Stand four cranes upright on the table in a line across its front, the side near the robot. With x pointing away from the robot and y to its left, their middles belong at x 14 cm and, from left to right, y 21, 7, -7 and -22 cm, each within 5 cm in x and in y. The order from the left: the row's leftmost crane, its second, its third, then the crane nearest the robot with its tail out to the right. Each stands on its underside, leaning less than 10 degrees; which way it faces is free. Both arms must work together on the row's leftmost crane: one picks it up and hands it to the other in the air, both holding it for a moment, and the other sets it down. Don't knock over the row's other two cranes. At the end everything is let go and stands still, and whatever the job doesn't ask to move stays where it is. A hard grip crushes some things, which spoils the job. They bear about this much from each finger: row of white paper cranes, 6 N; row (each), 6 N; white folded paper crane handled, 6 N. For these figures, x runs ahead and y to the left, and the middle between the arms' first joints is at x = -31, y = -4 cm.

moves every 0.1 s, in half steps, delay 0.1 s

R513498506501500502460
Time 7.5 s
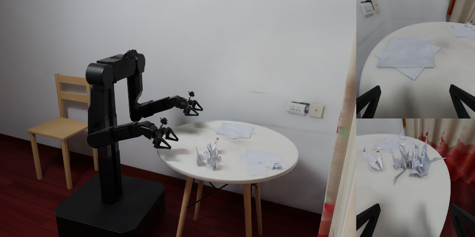C520 R495676631586538466463501407099e382684664 L536670741588534468466501406099e431684792

R528492513501500502460
R555484522503498501460
R578476537503496503464
R573476535503496501480
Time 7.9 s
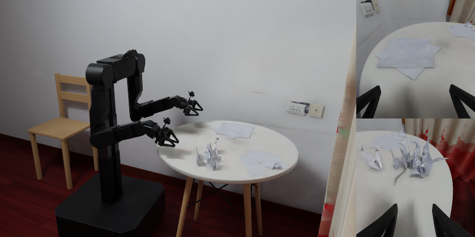C520 R499676632584541465462499408042e387685664 L536670741588534468466501406099e431684792

R569480536504496500494
R568488532504498505500
R580480538503496503500
R555482528e554490484
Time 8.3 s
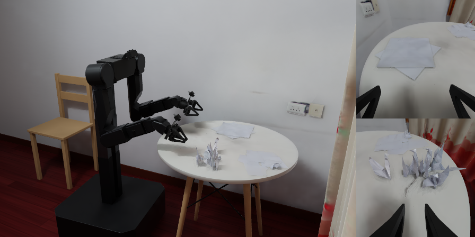C520 R512673637583544466462499407028e401684665 L536670741588534468466501406099e431684792

R554486529503496501500e552488480
R560490529500496506500
R577478529500496506500
R555476528
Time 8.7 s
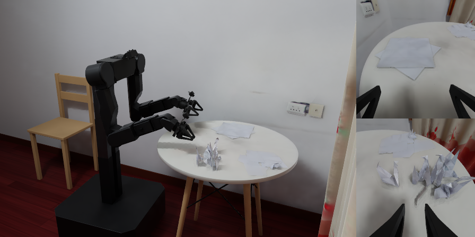C520 R522672641581548467463499407028e412682663 L536670741588534468466501406099e431684792

R555488528e550482486
R556500520501498504500e552478479
R563496519498494505500
R541488506
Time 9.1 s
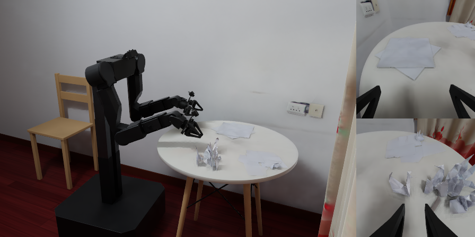C520 R532671645581549469464500407028e422680662 L536670741588534468466501406099e431684792

R533502507
R531508508e525484480
R535502508e530482476
R529496502
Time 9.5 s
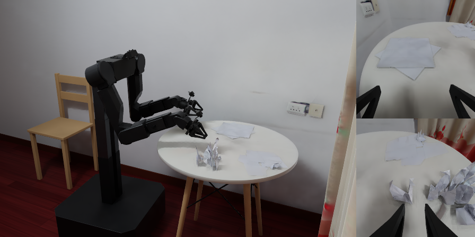C520 R539672646581550469465500406028e427677660 L536670741588534468466501406099e431684792

R521500492
R516500496501500502500
R516498496
R518494496e516486475
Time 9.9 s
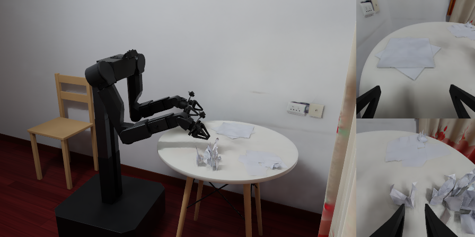C520 R541674645580551469464499407028e429676658 L536670741588534468466501406099e431684792

R519498495e515484473
R517496494494498500500
R509494497
R507492502
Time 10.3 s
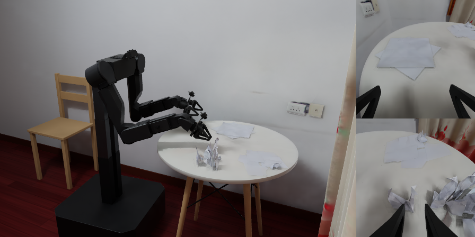C520 R543675644580551469464500407028e431674656 L536670741588534468466501406099e431684792

R506490500
R506490500
R506490500
R504492499
R502496499
hold
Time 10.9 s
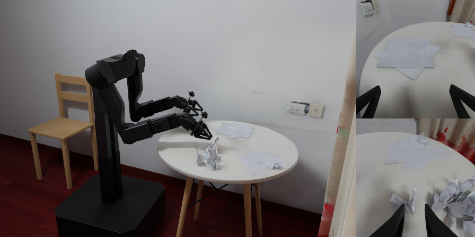C520 R543674644581550469464499407028e431674655 L536670741588534468466501406099e431684792

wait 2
R511500496
R519504493
R530508489500498500500
R536514487
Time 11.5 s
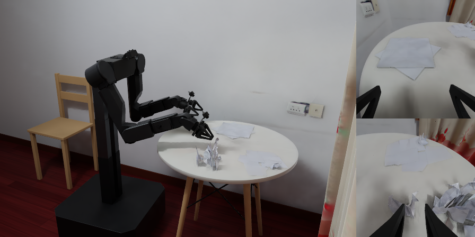C520 R546674643581550469465499406028e433672654 L536670741588534468466501406099e431684792

R529522485
R522524490e517486487
R513526495e509490490
R511522494
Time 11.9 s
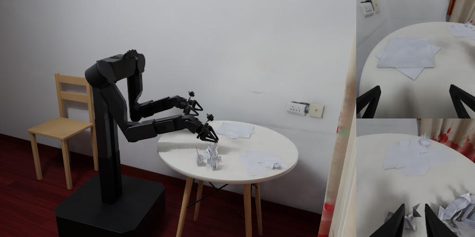C520 R552677642581550470465500406028e437670653 L536670741588534468466501406099e431684792

R505516496
R504512500
R503504501
hold
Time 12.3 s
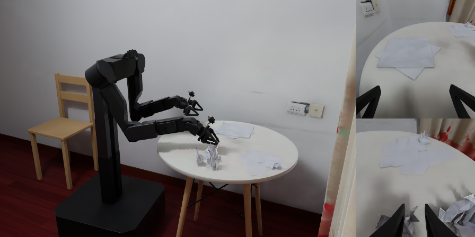C520 R553679640581550469465499406028e438669652 L536670741588534468466501406099e431684792

R501498504502498499485
R501498504502498499485
R500498500500500500492
hold
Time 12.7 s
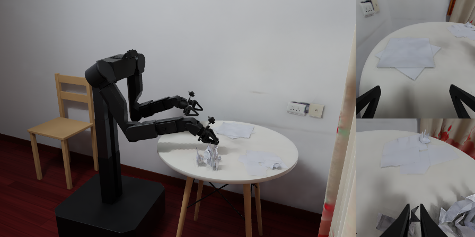C520 R553680641581550470465500406014e438669652 L536670741588534468466501406099e431684792

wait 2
R501486504
R500476506
R500462517
R500452530
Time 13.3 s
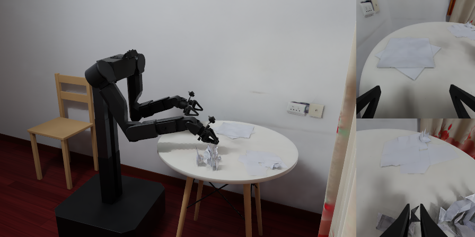C520 R552679641580552470465499406014e438669652 L536670741588534468466501406099e431684792

R502458533
R505468537e508494499
R504482528e507494495
R503486518
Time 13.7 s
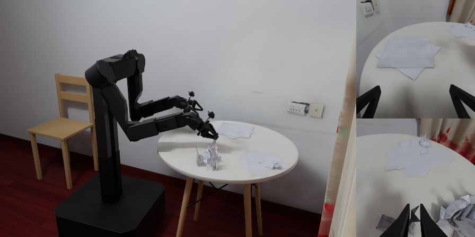C520 R553673646581551470466500406014e439668652 L536670741588534468466501406099e431684792

R498492501
R498496501
hold
hold
hold
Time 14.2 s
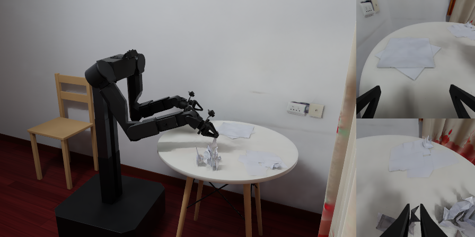C520 R553672646581551470465500406014e440668652 L536670741588534468466501406099e431684792

hold
hold
hold
hold
R498500507500494500500 L501498491500504500460
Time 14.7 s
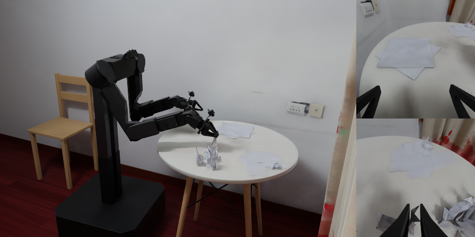C520 R552671646581550470466499406014e440668651 L536670741588534468466501406099e431684792

R499500513500490500500 L500494483501510502460
R498498522500480500500 L502486465503520503460
R497498533500470500500 L508476452504528500480
R494494534498468501500 L512470446504534500500
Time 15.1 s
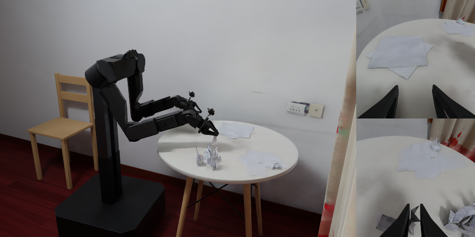C520 R553670650584550480477500403014e439667649 L535670736584537460457500410046e434683793

R492498537498466501500 L511478445507534502500
R494496541500464500500 L511480443507534502500
R495494538500464500500 L510480441506536504500
R496492536498464501500 L511482443508534504500
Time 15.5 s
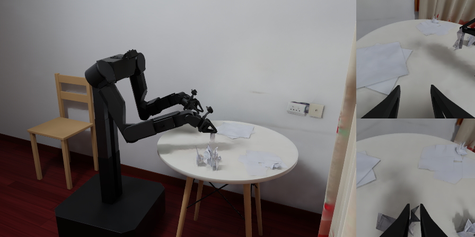C520 R552670659586551504504501400014e437666643 L536665723570540440435501424043e448681795

R501486536497466499500 L514482446508534504500
R504484533497468499500 L511484443507536506500
R503494531498468501500 L514484446508534504500
R503502518498476501500 L514484446508532504500
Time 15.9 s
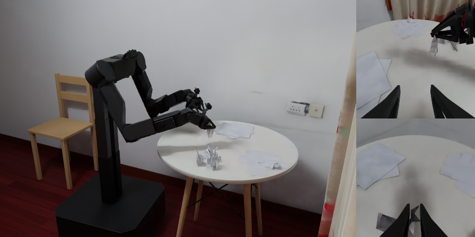C520 R551667669583549527531500405014e437663638 L536660711550544425417501445043e463676795

R504504511499482503500 L513488444508532505500
R503504509499488503500 L515494443506530504500
R507504502499494503500 L518502451506522504500
R504504500 L515510465507514506500
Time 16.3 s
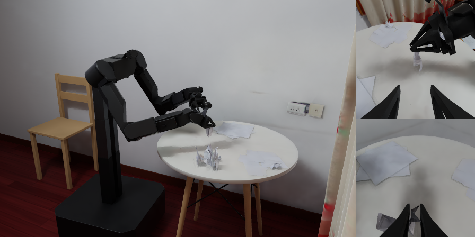C520 R550666673579550537543500410014e439660636 L537656699531547418406501465043e476670791

R505504496 L512514470503508503500
R504504494 L510514471
R504504494 L507514472
R504502494 L504510475501504502500
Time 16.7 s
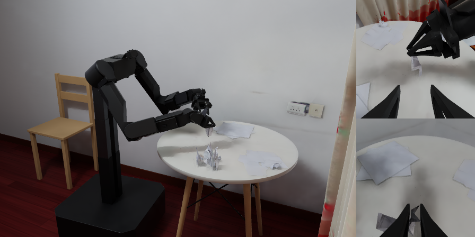C520 R551666673578550538543500410014e439660636 L539658694526549417405500470043e481667788

R503502497 L506506481
L508506486
L505508485
L504508483
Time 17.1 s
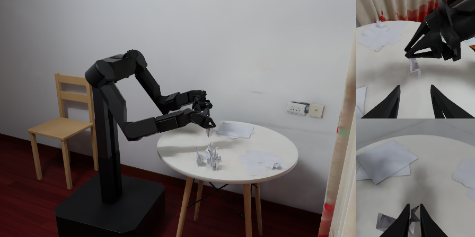C520 R551667672578550537543500410014e440659636 L540660691525549417404499471043e482667786

L506508481
L504504483
L503504490
L502500493
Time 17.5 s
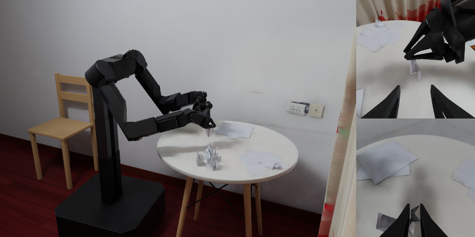C520 R551667672578550537543500410014e440659635 L540661689525549417404499471043e482667784

L502500495
L502500495
L502500495
L500500496
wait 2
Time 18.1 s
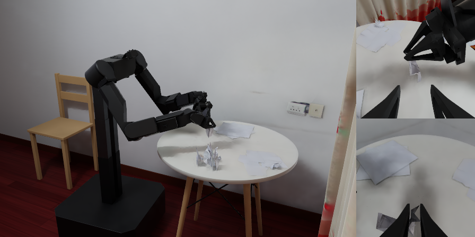C520 R551667672578550537543500410014e440659635 L540661688525550417404499471043e483666783

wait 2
L504500488
L506502476502502499500
L506504464
L508508463503504501500
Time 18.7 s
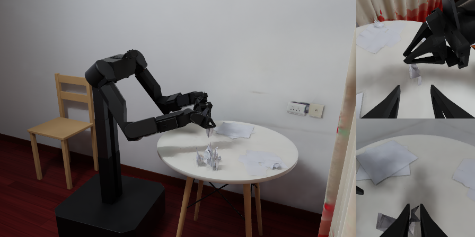C520 R551667672578550537543500410014e440659635 L541661685524550417404500472043e484666781

L504510471
L506514483
L504516488
L503518490
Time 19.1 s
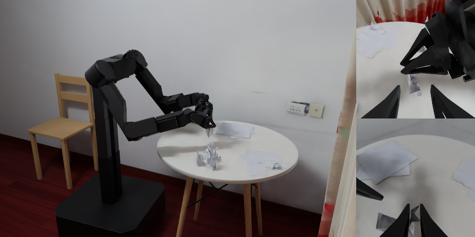C520 R551667672578550537543500410014e440659635 L542663680523551417404500473043e486664777

L503512490
L504510492
L502512493
L500514494
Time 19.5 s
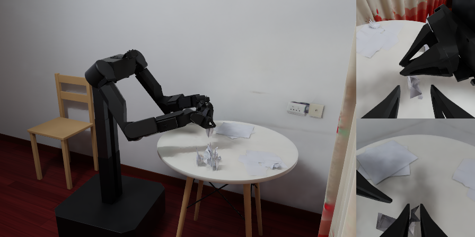C520 R551667672578550537543500410014e440659635 L543665678523551417404500473043e486664776

L499510496
L499506498
hold
hold
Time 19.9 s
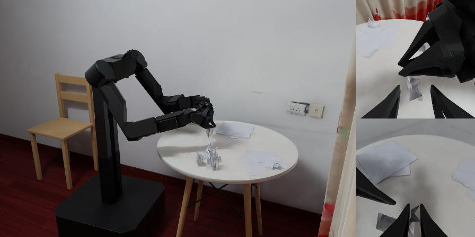C520 R551667672578550537543500410014e440659635 L543667677523551417404500473043e486664776

hold
hold
L500500500500502500475
L500500500500502500475
L501500502500500500487
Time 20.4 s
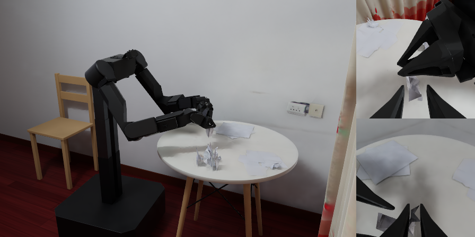C520 R551667672578550537543500410014e440659635 L543667677522551417403500474019e487664775

hold
hold
hold
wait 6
R498498501500498500514
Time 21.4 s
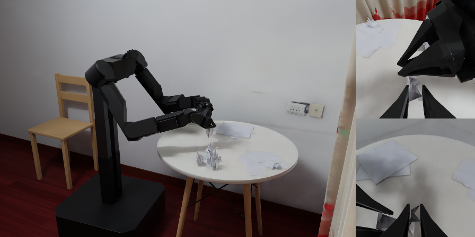C520 R551667672578550537543500410014e440659635 L543667677522551417403500474019e487664775

R497498499500498500514
R488492492500500500509
R475486486
R455476472
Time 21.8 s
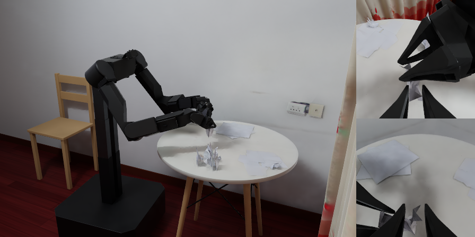C520 R550666672577551538544500410027e438659634 L543667677522551417403500474019e487664775

R440470465
R453488473
R457504465501510497518 L497500510
R453510454503518497518 L495498521
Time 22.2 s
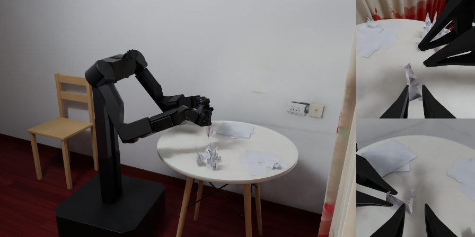C520 R543661667578550537543499410031e432660630 L543667677522551417403500474019e486664776

R442516441501520497510 L493498528
R443520434499520498500 L493506550500494500500
R448512436499520496500 L492508565498488501500
R448514440501522497500 L491506572498486501500
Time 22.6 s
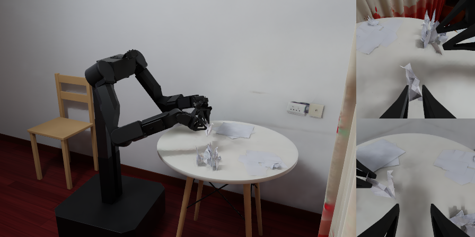C520 R535663656583548527531499405044e422665629 L541667683523552418404500473019e484666780

R448518440501522497500 L489504574500486500500
R446518441499520498500 L490498576497484499500
R446516437499520498500 L489500579497484497500
R463510458499514498500 L490502553499490498500
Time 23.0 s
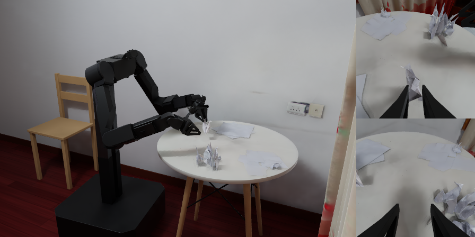C520 R526665644587547514516500401044e411668628 L539669697532552420407500463019e476670789

R462512461499514498500 L492502552499490498500
R457512454501518497500 L494498564499486498500
R445522437500522500500 L489506585502482499500
R460518457498514501500 L493506556500488500500
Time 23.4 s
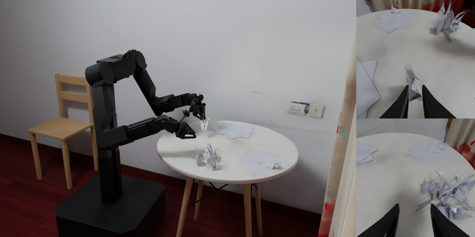C520 R519668633589545502503500400044e403669628 L538670710540552424412500453019e468672797

R462510461499512498500 L491500550499490498500
R458508451499518496500 L491500563499486498500
R444520436500522500500e443512513 L488506581499482498500
R459518460501512502500 L494508558502488499500
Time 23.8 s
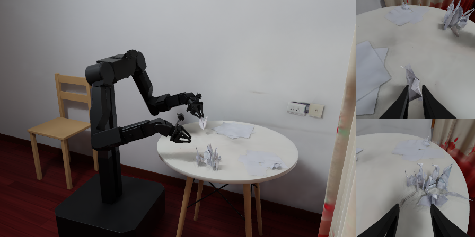C520 R514669626590543494493500400044e397670628 L536671719545551427415500447019e461674804

R476514464500512500500 L494502551501490497500
R483514459499514498500 L493498562499486498500
R479526448500518500500 L489506585502482499500
R493540460501512502500 L489510579502484499500
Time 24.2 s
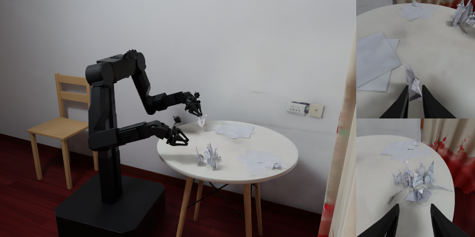C520 R511669617590540484483499401044e393671629 L535673732553551432421500438019e453674811

R511542477501506504500 L490504564499486498500
R517534483502504506500 L491504550499490498500
R518516496 L494504534502494499500
R518506504 L497508527502494499500
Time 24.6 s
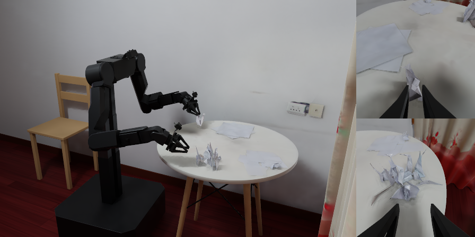C520 R512675612589543481480499402044e394671629 L533675741557551436426500433019e445673816

R515510505 L500510522
R512512504 L495518521
R510508505 L500520522503494501500
R508506505 L501518521503494501500
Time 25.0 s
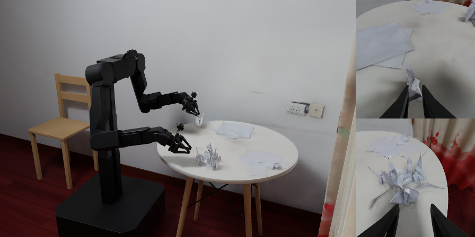C520 R515676611589542481479500402044e396671629 L532676744559550437427500432019e443673817

R507506506 L501518515
R505504507 L502522512
R503504507 L502528512
R503502507 L500524511
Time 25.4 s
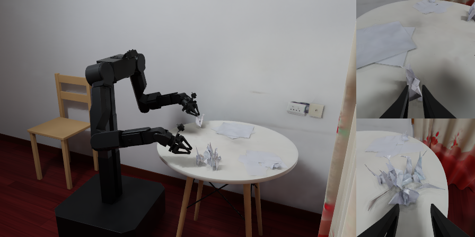C520 R515677611589543481479500402044e396671629 L533677744560549437428500431019e442673818

R503502507 L500520511
R502502506 L499512509
L501512508
L501512508
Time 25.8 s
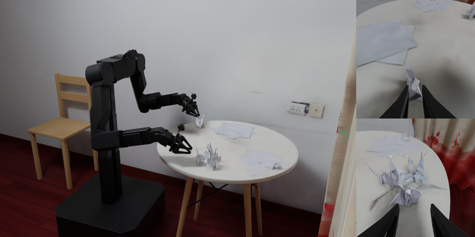C520 R515677612589543482480500402044e397671629 L533678745560549437428500431019e441673818

L501512508
L498510507
L500504504
hold
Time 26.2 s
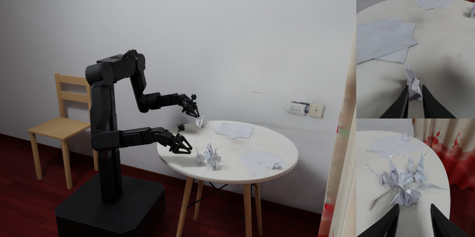C520 R515677612589543482480500402044e397671629 L533680746560550438428500431019e441673818

hold
hold
R513502500 L501498502500500500527
R523504498 L499498503500500500527
R537506495 L489492511500500500516
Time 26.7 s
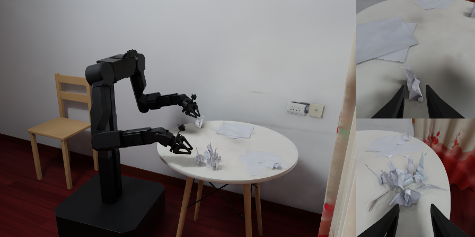C520 R517677612589543482480500402044e398671629 L533680746560550438428500430037e440673819

R542510493 L479486518
R536518493 L464470530500502500535
R522522496 L463456533500502496535
R511524496 L469456526500502494521
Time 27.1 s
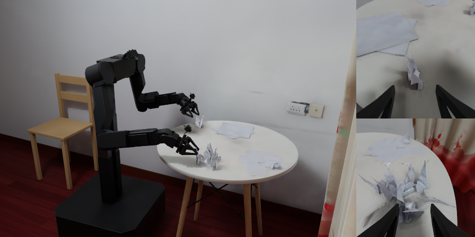C520 R524678611589542482480500402044e405670629 L529679751560552439429499430067e437671821

R507518495 L478458510
R507508495 L486458503
R506506498 L492456501
R504506500 L491462499
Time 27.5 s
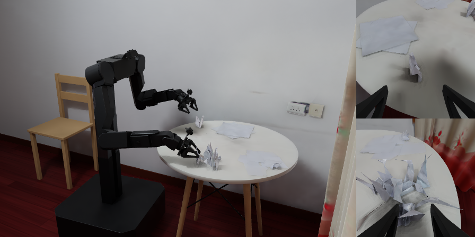C520 R526682610589543482480500402044e406670629 L525673754560552439429499430079e434669825

R503506501 L491468499
R502502499 L493474498
L492476496
L492474496
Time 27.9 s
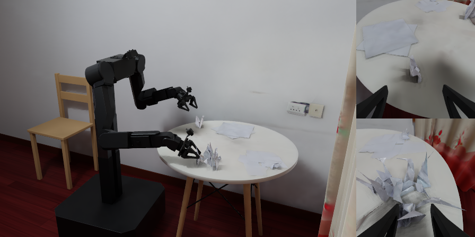C520 R526683611589543482480500402044e407670630 L525670755560552439429500430079e434668826

L493470498
L495474498
L496480495
L495484493
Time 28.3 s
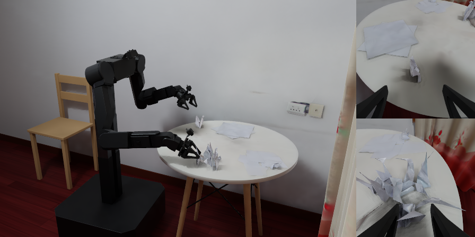C520 R526683610589543482480500402044e407670630 L524668756560552439429500430079e434668827

L496484495
L495484493
L499488496
L499494498
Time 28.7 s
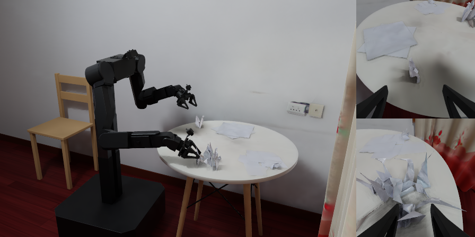C520 R526682610589543482480500402044e407670630 L524666755560551438428500430079e435668827

hold
hold
hold
R500500500500502500479
R500500500500502500479
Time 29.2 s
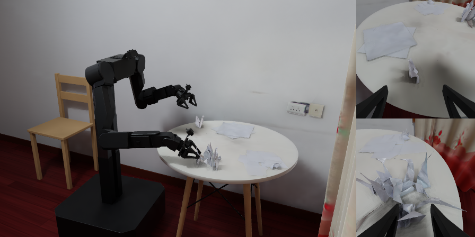C520 R526682610589543482480500402034e407670630 L524666755560551438428500431079e435668827

R501500502500500500489
hold
hold
hold
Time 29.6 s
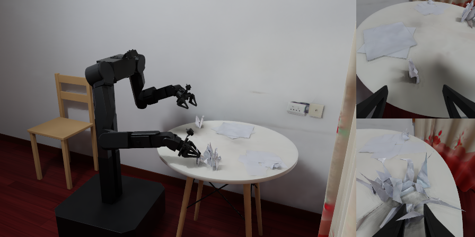C520 R526683611589543482480500402024e407670630 L524666755560551438428500431079e435668827

R499490503
R498478501
R492464501
R487450500
R485452499
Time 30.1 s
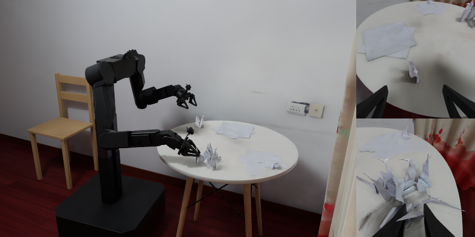C520 R526680612588545482480500402024e407670630 L524666755560551438428500431079e435668827

R483464494
R484482487
R486492484
R487498483
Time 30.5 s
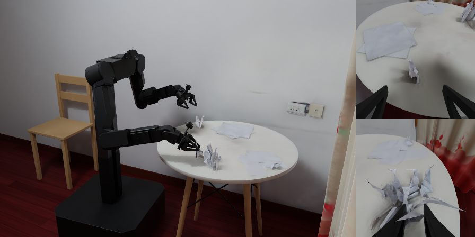C520 R526674613589542483481500402024e407670629 L524666755560551438428500431079e435668827

R488498485
R488498485
R488498485
R489500489
R492504496
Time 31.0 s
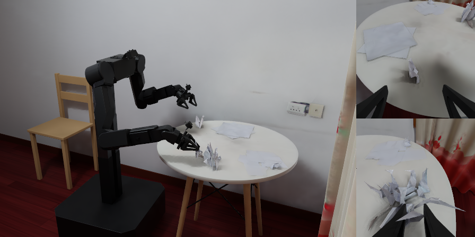C520 R525673612589542482480499402024e406670629 L524666755560551438428500431079e435668827

R494508500
R496506500
hold
hold
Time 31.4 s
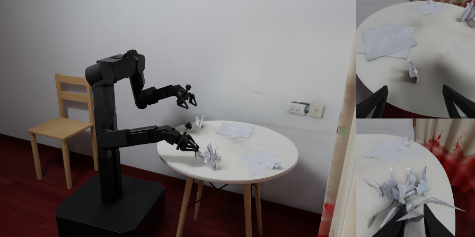C520 R524674612589543482480499402024e405670629 L524666755560551438428500431079e435668827

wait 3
R491500510
R482502520500504500500
R468504540500506500500
R460504560500506500500
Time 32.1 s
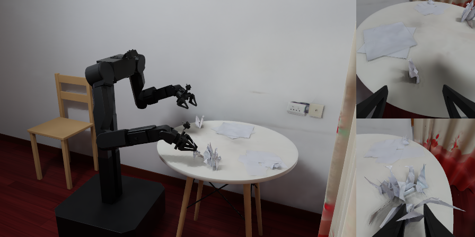C520 R521674612588543479477499403024e403671630 L524666755560551438428500431079e435668827

R474500561
R475498565502500495500
R467496559501506497500
R462504576504502499500
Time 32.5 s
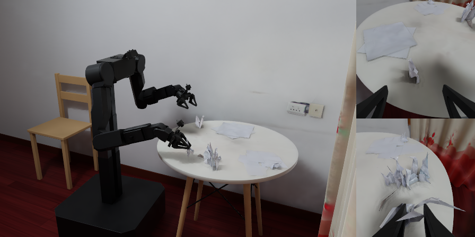C520 R513675619586542473471498404024e396675636 L524666755560551438428500431079e435668827

R464504582503502497500
R460502577501504497500
R467502572
R473504566504500499500
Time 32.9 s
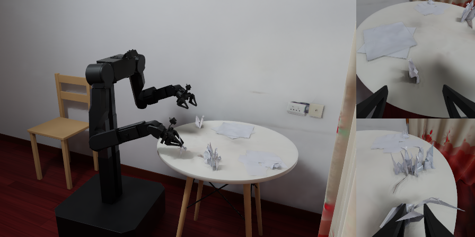C520 R504676630585542469467498406024e389679645 L524666755560551438428500431079e435668827

R478504551
R484506553504500499500
R489506538
R497510531
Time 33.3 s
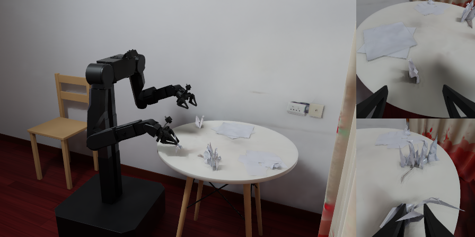C520 R498677638584542467464499407024e384681652 L524666755560551438428500431079e435668827

R500514523
R498520524
R500522523
R501520521
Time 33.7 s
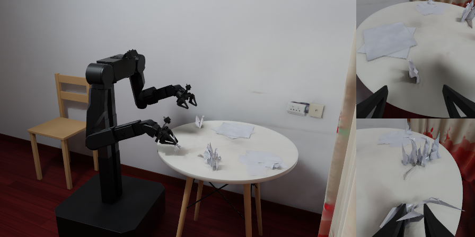C520 R497679639585541467465499406024e383682653 L524666755560551438428500431079e435668827

R503522518
R504526518
R504530518
R504524516
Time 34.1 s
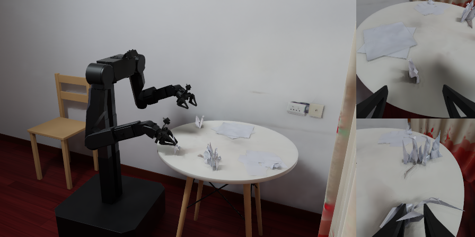C520 R497680640585541467465499406024e382682654 L524666755560551438428500431079e435668827

R504518516
R506514515
R506514515
R506514515
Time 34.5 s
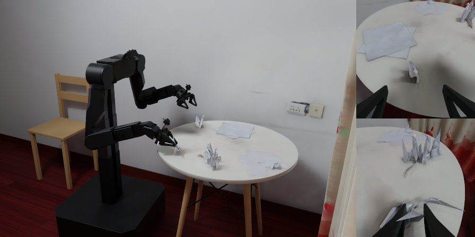C520 R497681640585541467465499406024e381682654 L524666755560551438428500431079e435668827

R505508513
R503504507
hold
hold
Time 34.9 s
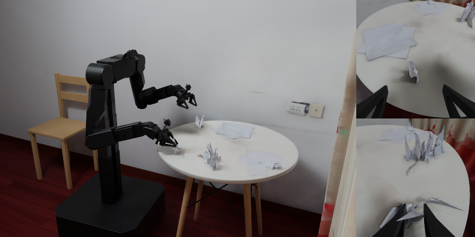C520 R497682641585542468465500406024e382682655 L524666755560551438428500431079e435668827

hold
hold
R500498500500502500530
R498498501500502500530
R489488504500500500517
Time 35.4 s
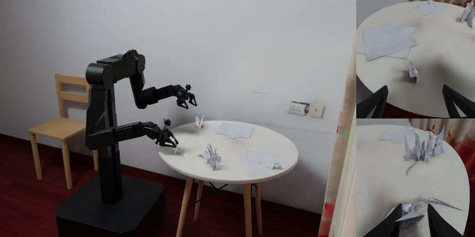C520 R497682642585542468465499406043e382682655 L524666755560551438428500431079e435668827

R478478508
R474444510
R478414510
R521396509498506494500
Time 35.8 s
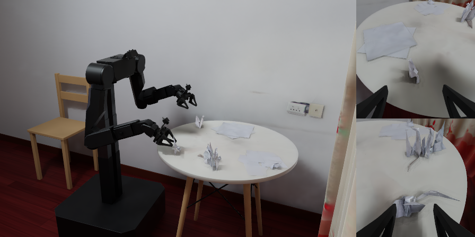C520 R493680644583546468465499406052e383683657 L524666755560551438428500431079e435668827

R559396510500514496500
R592418517504516494500
R589460516504518499500
R579506511505518509500
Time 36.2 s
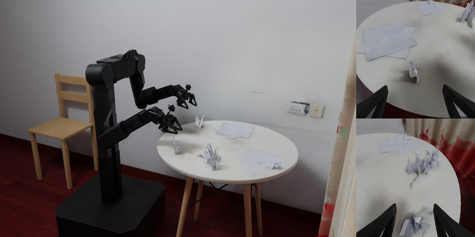C520 R503664645579546459455499411052e399684661 L524666755560551438428500431079e435668827

R552510508505510507500
R556498496503512503479
R561502481504518505479e576480491
R582506486507518506489e596470490
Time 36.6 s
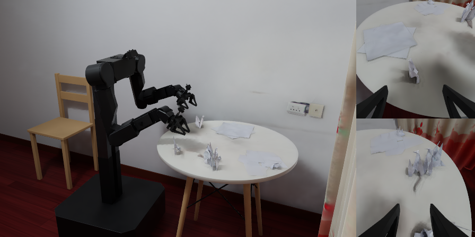C520 R513668646571552453445499417036e413683666 L524666755560551438428500431079e435668827

R557496492499510503500
R549508488501510504500
R551516481503512503500e553476482
R557510475501512504500e562468472
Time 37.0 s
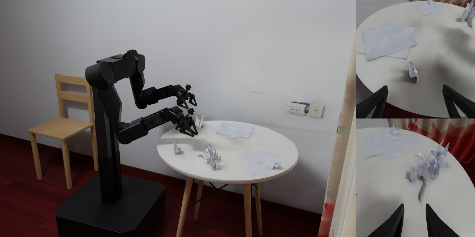C520 R524671645565556448437500422030e425679666 L524666755560551438428500431079e435668827

R543492478496506501500
R526502473
R521510475
R522504473500504500500e523480466
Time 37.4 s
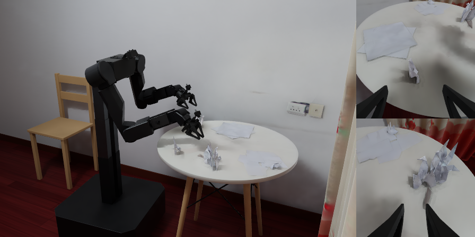C520 R531674643562557446435499424030e432675663 L524666755560551438428500431079e435668827

R519496471e524478461
R518488468492502501500
R512492476
R512494481
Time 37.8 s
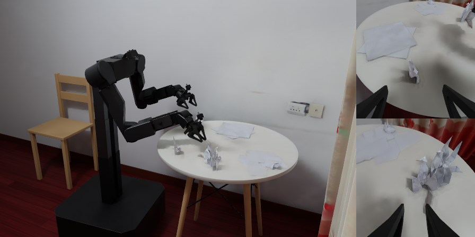C520 R534676640561558446434499425030e434673660 L524666755560551438428500431079e435668827

R514492480
R515490477e515484471
R513490478e513482467
R508482476495502498500
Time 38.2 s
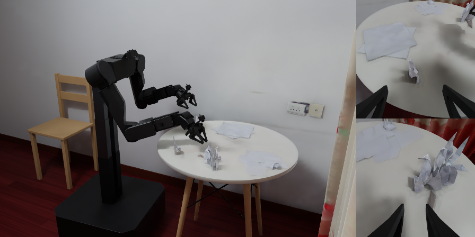C520 R535678640560559447434500425030e436673659 L524666755560551438428500431079e435668827

R505484479
R505484485
R505484485
R505484485
R504484483
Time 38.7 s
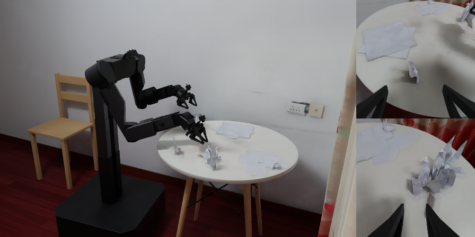C520 R536678639560559446434499425030e436672657 L524666755560551438428500431079e435668827

R503488486
R500494489
R499498496
hold
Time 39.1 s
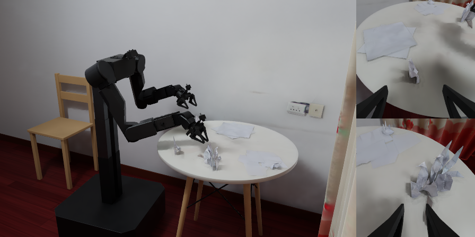C520 R536676637560558445433499425030e437671656 L524666755560551438428500431079e435668827

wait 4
R510500492
R519504487
R526510478498502501500
R523518476
R517522483
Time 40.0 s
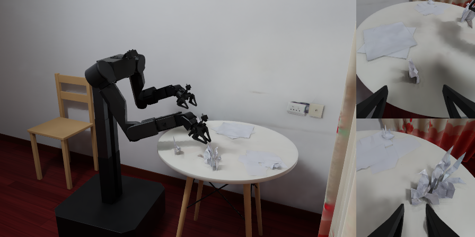C520 R540676634561556444433500426030e439669655 L524666755560551438428500431079e435668827

R512522491e511490489
R511520494e509490490
R509514490
R507516495
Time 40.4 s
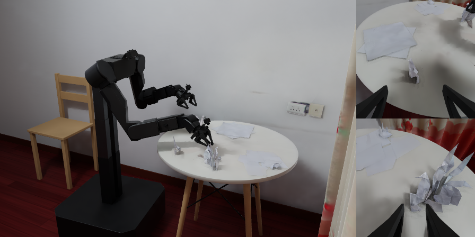C520 R542679632561557445433500426030e441668653 L524666755560551438428500431079e435668827

R506518498
R506518500
R506516500
R504510500e506494493
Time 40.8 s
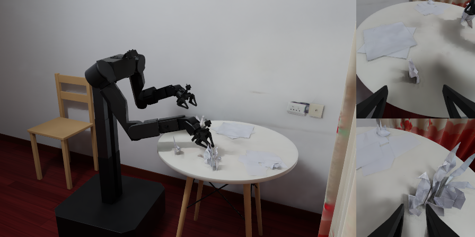C520 R543682630561557444433499426030e441667653 L524666755560551438428500431079e435668827

R503504503e506494493
hold
hold
R501504502
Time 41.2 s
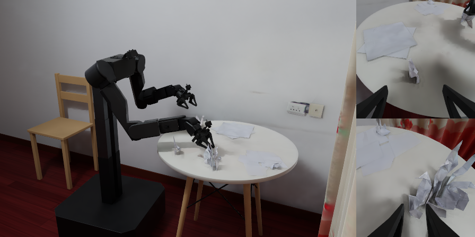C520 R544683630561557445433500426030e442667652 L524666755560551438428500431079e435668827

R501504502
hold
hold
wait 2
R501500502500502500484
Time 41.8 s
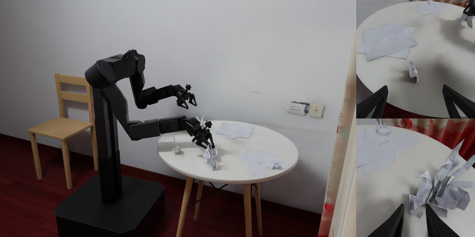C520 R544683631560558445433499426030e442667652 L524666755560551438428500431079e435668827

R501500502500502500484
R501498504500500500491
R501498504
R501496504
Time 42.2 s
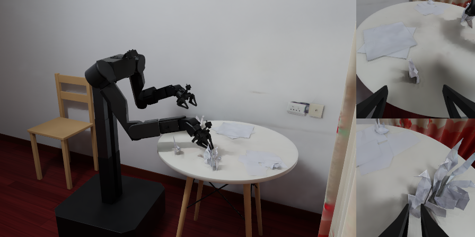C520 R543683630560558444432499426016e442666652 L524666755560551438428500431079e435668827

hold
R503490507
R504482511
R509472518
R511464524
R512464526
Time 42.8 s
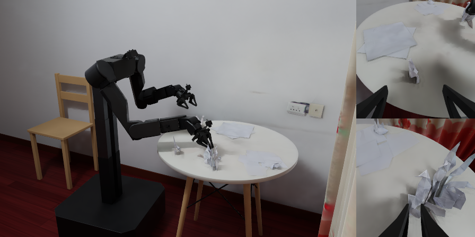C520 R543681631558558443432497427016e443666652 L524666755560551438428500431079e435668827

R510470522
R505484513e506494493
R502490510e504496492
R502492506
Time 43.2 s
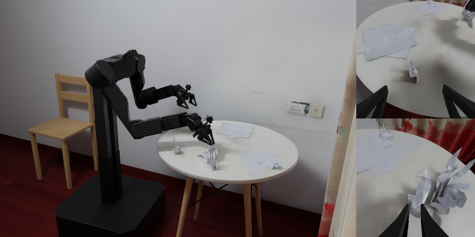C520 R545678635559558444433498426016e445664652 L524666755560551438428500431079e435668827

R498494494
R498494494
R498494494
R498496494
R499498496
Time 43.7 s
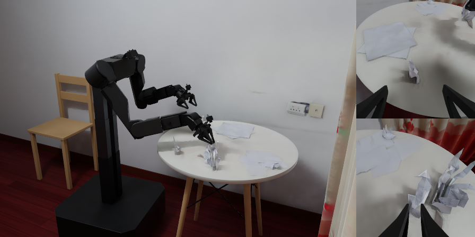C520 R545677634560557444432499426016e445664652 L524666755560551438428500431079e435668827

hold
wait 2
R495500515500494500500
R492500529500490500500
R481504552500482500500
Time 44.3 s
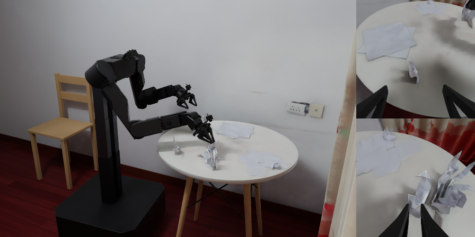C520 R545675635561557445433499425016e444665651 L524666755560551438428500431079e435668827

R470518573501476502500
R467526566501480504500
R469522565501480502500
R472510568500476500500
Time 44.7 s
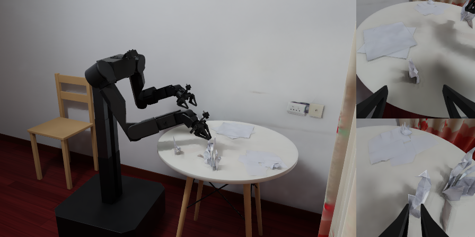C520 R542675647568557454444500417016e440668651 L524666755560551438428500431079e435668827

R467514577501474502500e465520498
R475518548501486502500
R475516548499484503500
R473516564500480504500
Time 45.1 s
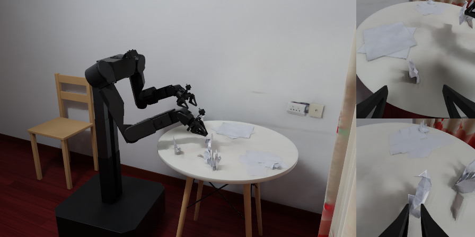C520 R538674658574556464456500410016e435670651 L524666755560551438428500431079e435668827

R464520580501476504500
R475520552501484502500
R474516550501484502500
R471516560501478504500
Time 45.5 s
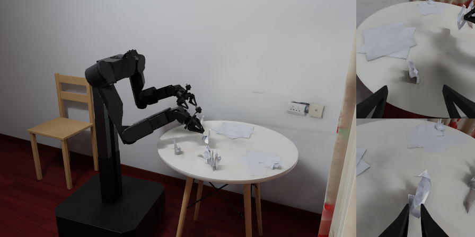C520 R535674669578556473468499405016e432672652 L524666755560551438428500431079e435668827

R464518580501474504500
R472518551501486502500
R473516548501486502500
R472516562501480504500
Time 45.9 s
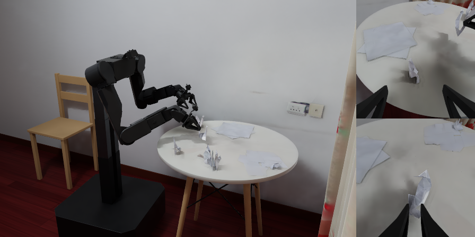C520 R531675680581556484481499402016e430673652 L524666755560551438428500431079e435668827

R465516579501474504500
R474518550501484504500
R474516550501484504500
R470516562501480504500
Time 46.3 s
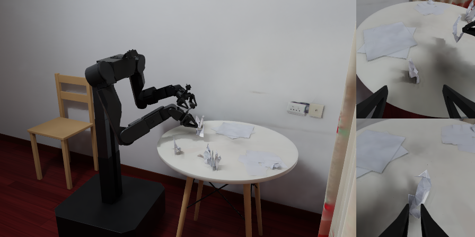C520 R528675690583556495494499400016e429674653 L524666755560551438428500431079e435668827

R463518578501476504500
R465520573501478504500
R471518564503480503500
R475514554503484501500
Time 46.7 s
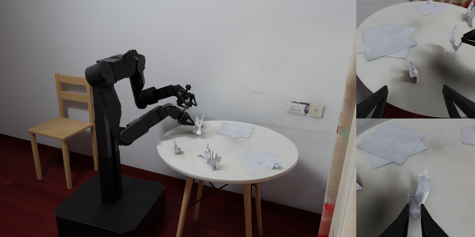C520 R523676703582557508511499401016e428675654 L524666755560551438428500431079e435668827

R479514540501490502500
R482522532501492504500
R485526527503494503500
R486530525503494503500
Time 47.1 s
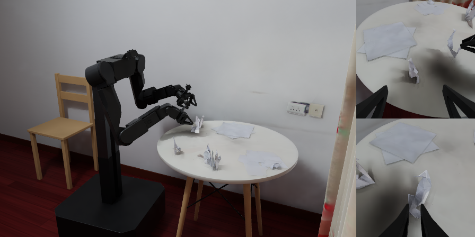C520 R521677707582556512516498401016e427675654 L524666755560551438428500431079e435668827

R486534525502494506500
R488532519500496506500
R490534512
R489538511
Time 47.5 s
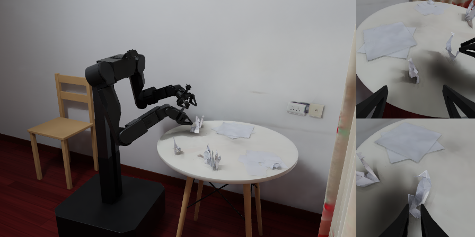C520 R521678710582555515519499402016e426676655 L524666755560551438428500431079e435668827

R489540511
R489536511500500506500
R488530509500500506500
R491524510
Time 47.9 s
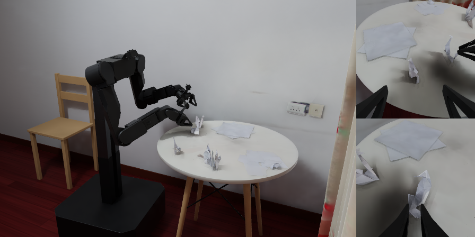C520 R521680710582555515519499402016e425676655 L524666755560551438428500431079e435668827

R491522510
R491522510
R490524508
R492518507
R498508505
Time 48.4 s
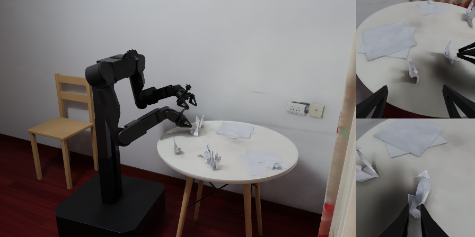C520 R520683711581557515519499402016e425677656 L524666755560551438428500431079e435668827

R500500504
R500500504
R500500504
hold
hold
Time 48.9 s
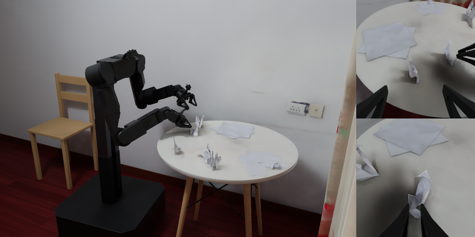C520 R519683711581557515519500402016e424677656 L524666755560551438428500431079e435668827

hold
hold
R498500501500500500523
R497498499500500500523
R484492497500500500514
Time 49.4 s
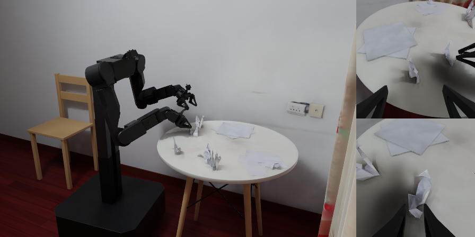C520 R519684711580558515519500402030e424677656 L524666755560551438428500431079e435668827

R472482493
R455466483501504497500
R446456465500508496500
R458466469500504496500
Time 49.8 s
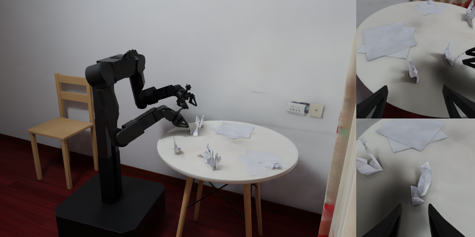C520 R513681710580559514517500401038e421678656 L524666755560551438428500431079e435668827

R489474453500514494495
R513478431498530494495
R514482439499526498500
R517484438501524497500
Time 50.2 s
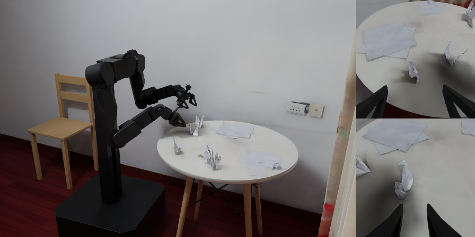C520 R511678702582558503505498400033e418679654 L524666755560551438428500431079e435668827

R523480430500532496500
R522482438501528497500
R523484442501526497500
R526480426499532496500
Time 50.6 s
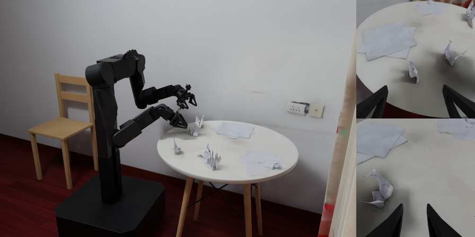C520 R513676691581557489487499401033e418679655 L524666755560551438428500431079e435668827

R525482435499526496500
R530476438498526494500
R531470424500532494500
R529472436500526496500
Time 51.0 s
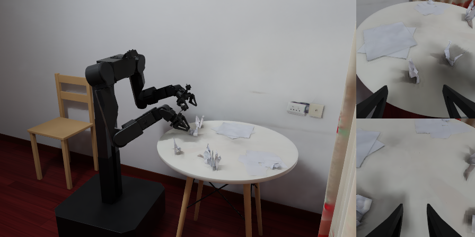C520 R515676680578557473469498405033e420679657 L524666755560551438428500431079e435668827

R531472433498528494500
R530474425498532494500
R528476438499526496500
R529472434498528494500
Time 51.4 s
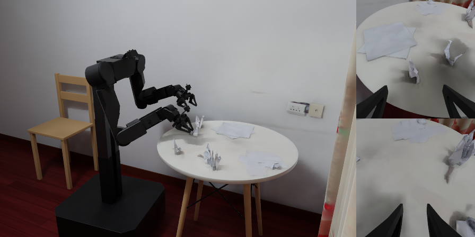C520 R519674668572556459451498413033e424678658 L524666755560551438428500431079e435668827

R528472426500534494500
R527474436500526496500
R527474434499526496500
R524476423499534496500
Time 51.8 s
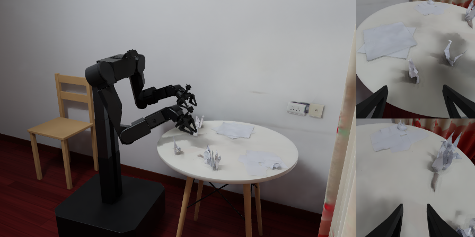C520 R522672657564555446436498423033e430676659 L524666755560551438428500431079e435668827

R525476435499526496500
R528478438499522496500
R524484433499526496500
R527482434499524496500
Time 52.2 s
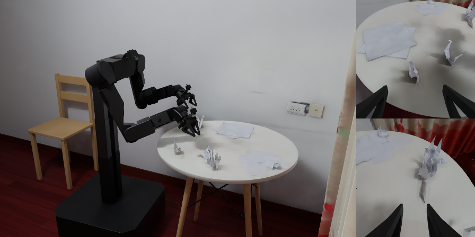C520 R525671646553554435423498436033e435673660 L524666755560551438428500431079e435668827

R528486449500514496500e535472474
R523494459501508497500e525476469
R519492459493504498500
R513492461495504498500
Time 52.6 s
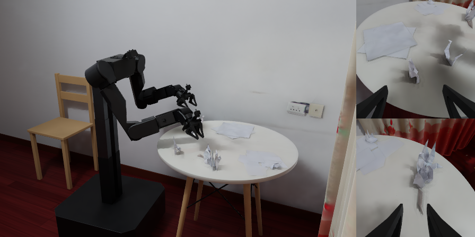C520 R530672640548554432419499442033e440670658 L524666755560551438428500431079e435668827

R511492466497504497500
R512484468499504496500
R509482467499506496500e517480470
R510484464499506496500e515478467
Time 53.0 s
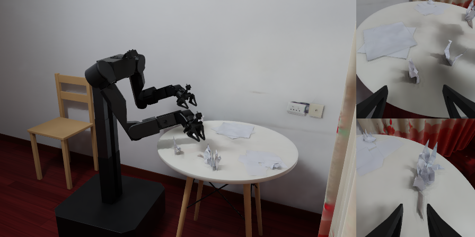C520 R531675638548556432418501443033e441669657 L524666755560551438428500431079e435668827

R514482463493502498500
R513486472
R509484478
R505480479
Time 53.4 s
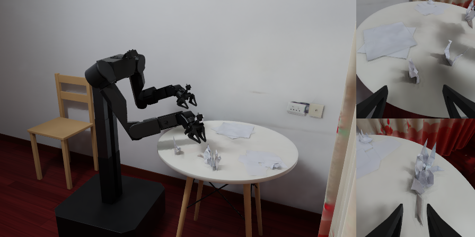C520 R532676635547555431418499443033e442667654 L524666755560551438428500431079e435668827

R506478481496502495500
R508476480496502495500
R506480481
R506480481
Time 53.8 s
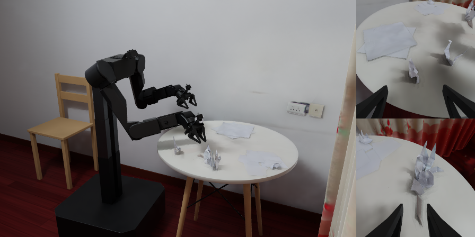C520 R532675634547554430418499443033e442667654 L524666755560551438428500431079e435668827

R504482483
R503490490
R500496496
hold
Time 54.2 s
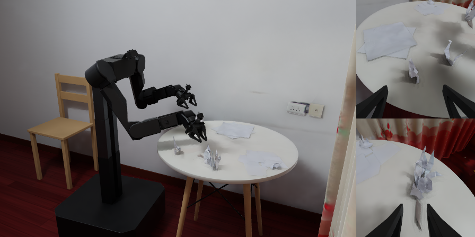C520 R533673633548553430417499444033e443666653 L524666755560551438428500431079e435668827

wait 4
R507500489
R514504480
R517510470501504502500
R514516469
R512516476
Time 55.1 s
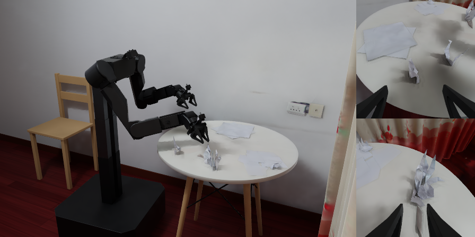C520 R536673629548552429417500444033e444665652 L524666755560551438428500431079e435668827

R508520486
R505520492
R505522496e504494494
R506518498e506492493
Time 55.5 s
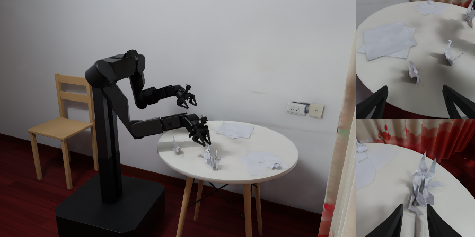C520 R538677626547554430417501445033e445664651 L524666755560551438428500431079e435668827

R506510493
R502516495
R501520497
R500516500
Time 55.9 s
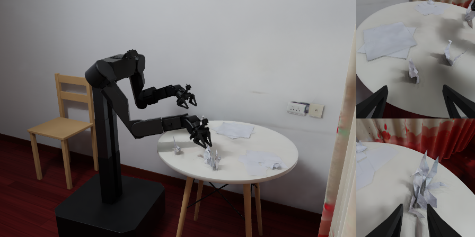C520 R538678624547552429417500445033e446663651 L524666755560551438428500431079e435668827

R499510503
R500506504
R500506504
R500506504
R500506504
R500506504
R499504503
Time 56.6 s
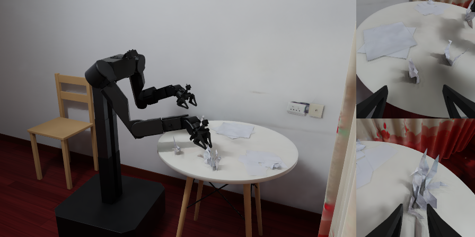C520 R538679624547552429417499445033e446663651 L524666755560551438428500431079e435668827

R499504503
R500504504
R500504504
R500504504
R500504504
R500504504
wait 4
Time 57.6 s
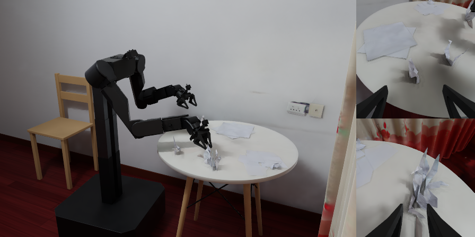C520 R538679624547553429417499445033e446663651 L524666755560551438428500431079e435668827

hold
R500500500500500500483
R500500500500500500483
R500500500500500500492
hold
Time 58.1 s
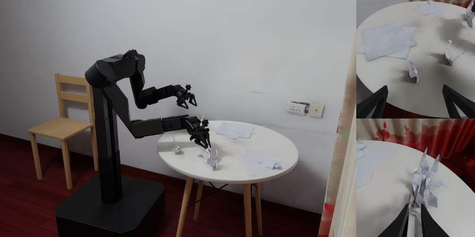C520 R538679624547553429417499445017e446663651 L524666755560551438428500431079e435668827

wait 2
R507494506
R512490515
R519478529
R525464540
R525452538
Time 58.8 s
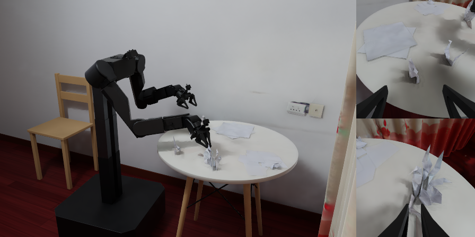C520 R540678627545555430416499445017e448662653 L524666755560551438428500431079e435668827

R520450531
R514462520
R513468517e517478487
R511476511e514482486
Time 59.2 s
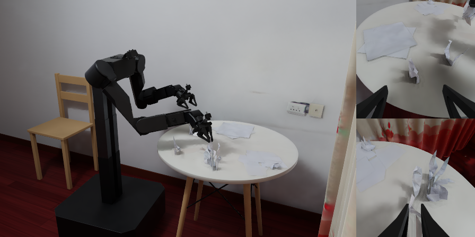C520 R542673633545555430416499445017e452659654 L524666755560551438428500431079e435668827

R511476500494498496500
R500486489
R501490491
R501490491
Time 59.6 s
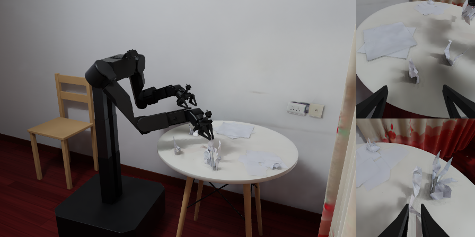C520 R543671635547554430417500445017e454658654 L524666755560551438428500431079e435668827

R501490491
R501490491
R502492493
R500494496
hold
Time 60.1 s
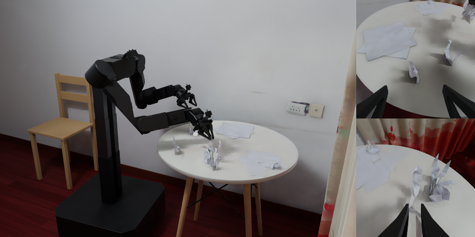C520 R543670634547553429417500445017e453657653 L524666755560551438428500431079e435668827

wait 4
R492500512500494500500
R483502523500490500500
R469502543499482498500
R454522564501476502500
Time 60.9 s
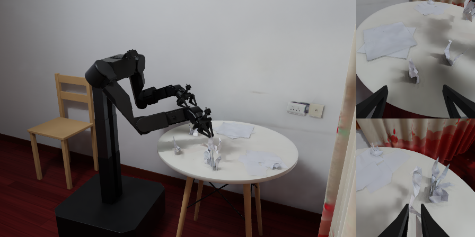C520 R542667636550552431419500442017e452658651 L524666755560551438428500431079e435668827

R455524557501478502500
R459516556503478501500
R457506561502478499500
R451512568502474499500
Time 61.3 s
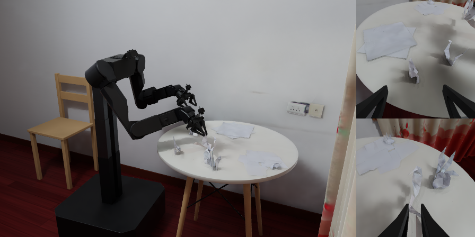C520 R535669646559552439428500430017e444664649 L524666755560551438428500431079e435668827

R447518571501474502500
R446514567501474502500
R451512569502474499500
R449512568502474499500
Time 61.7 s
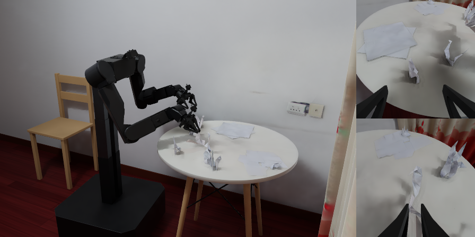C520 R527670658569552449442499419017e436669648 L524666755560551438428500431079e435668827

R447516569503474501500
R449514564503476501500
R453514558503478503500
R459516551503482503500
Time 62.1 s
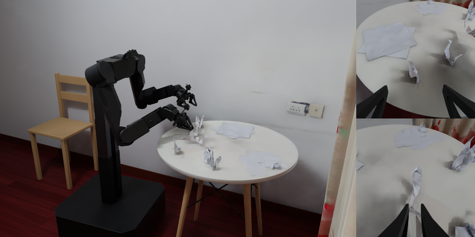C520 R518671671577551463458499409017e429672647 L524666755560551438428500431079e435668827

R463516544503484501500
R471518532503488503500
R478524521503494503500
R483526517501496502500
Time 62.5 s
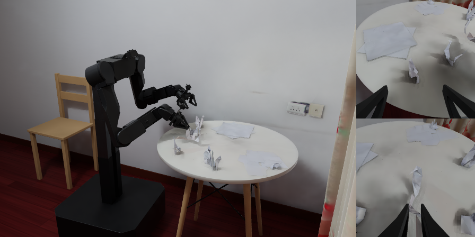C520 R514672677580551469464499407017e425673647 L524666755560551438428500431079e435668827

R481532518502494506500
R482532515502496506500
R486522507e476514511
R486526509e477514513
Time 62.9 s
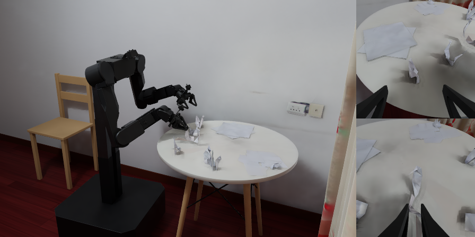C520 R513675679581551471467499406017e423674647 L524666755560551438428500431079e435668827

R489528506
R494526502
R494524502
R492522501504500505500
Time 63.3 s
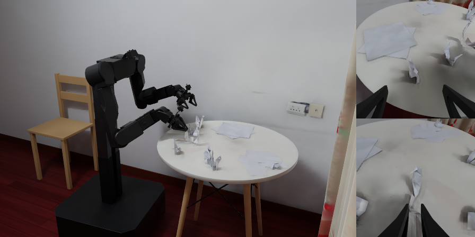C520 R512676679582550472468499405017e422675648 L524666755560551438428500431079e435668827

R493518503
R492514501
R491514499
R491514499
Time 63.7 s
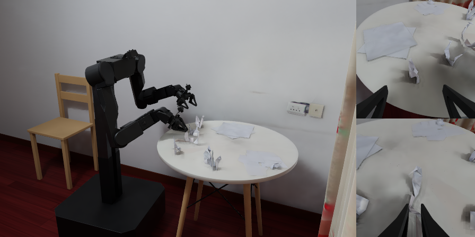C520 R512678680581551473468500405017e421675648 L524666755560551438428500431079e435668827

R494510502
hold
hold
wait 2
R498500501500500500525
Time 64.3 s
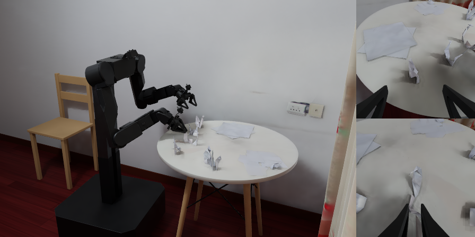C520 R511679680581552472468500405017e420676648 L524666755560551438428500431079e435668827

R498500501500500500525
R485492506500500500515
R474484510
R455470521502498499539
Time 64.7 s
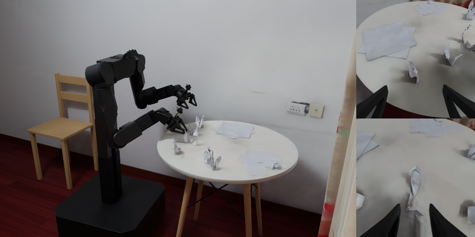C520 R510679679580553471467499406041e419676648 L524666755560551438428500431079e435668827

R440458529501498497539
R452446526503496497524
R471440519504494499506
R489440511500496496500e496510525
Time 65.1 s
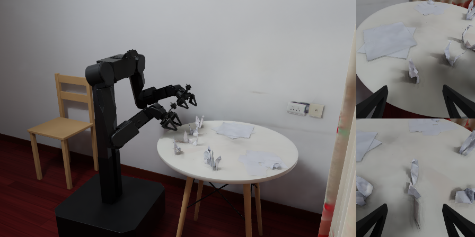C520 R500672683578555471466498406078e416678650 L524666755560551438428500431079e435668827

R496448508502498493500e491514533
R496472506507502495500
R495488504
R499492498
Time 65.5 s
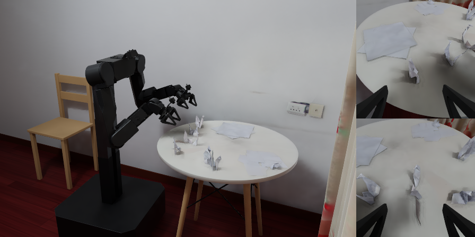C520 R499666684580554472468499405078e415679654 L524666755560551438428500431079e435668827

R500490500
R500492500
R500490500
R500492500
R500494500
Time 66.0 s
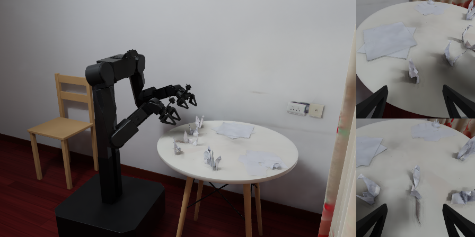C520 R499665684580553472468499405078e415679654 L524666755560551438428500431079e435668827

hold
hold
hold
hold
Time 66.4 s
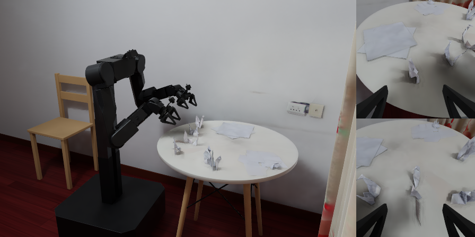C520 R499665684580553472468499405078e415679654 L524666755560551438428500431079e435668827

hold
hold
hold
hold
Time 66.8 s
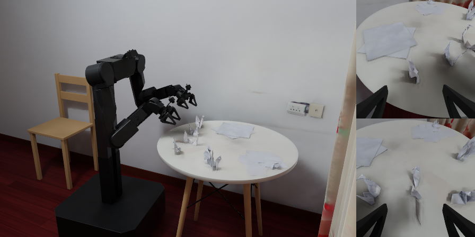C520 R499665684580553472468499405078e415679654 L524666755560551438428500431079e435668827

hold
hold
hold
hold
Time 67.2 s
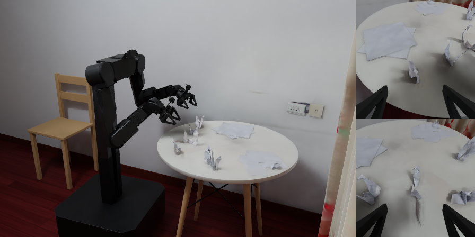C520 R499665684580553472468499405078e415679654 L524666755560551438428500431079e435668827

done
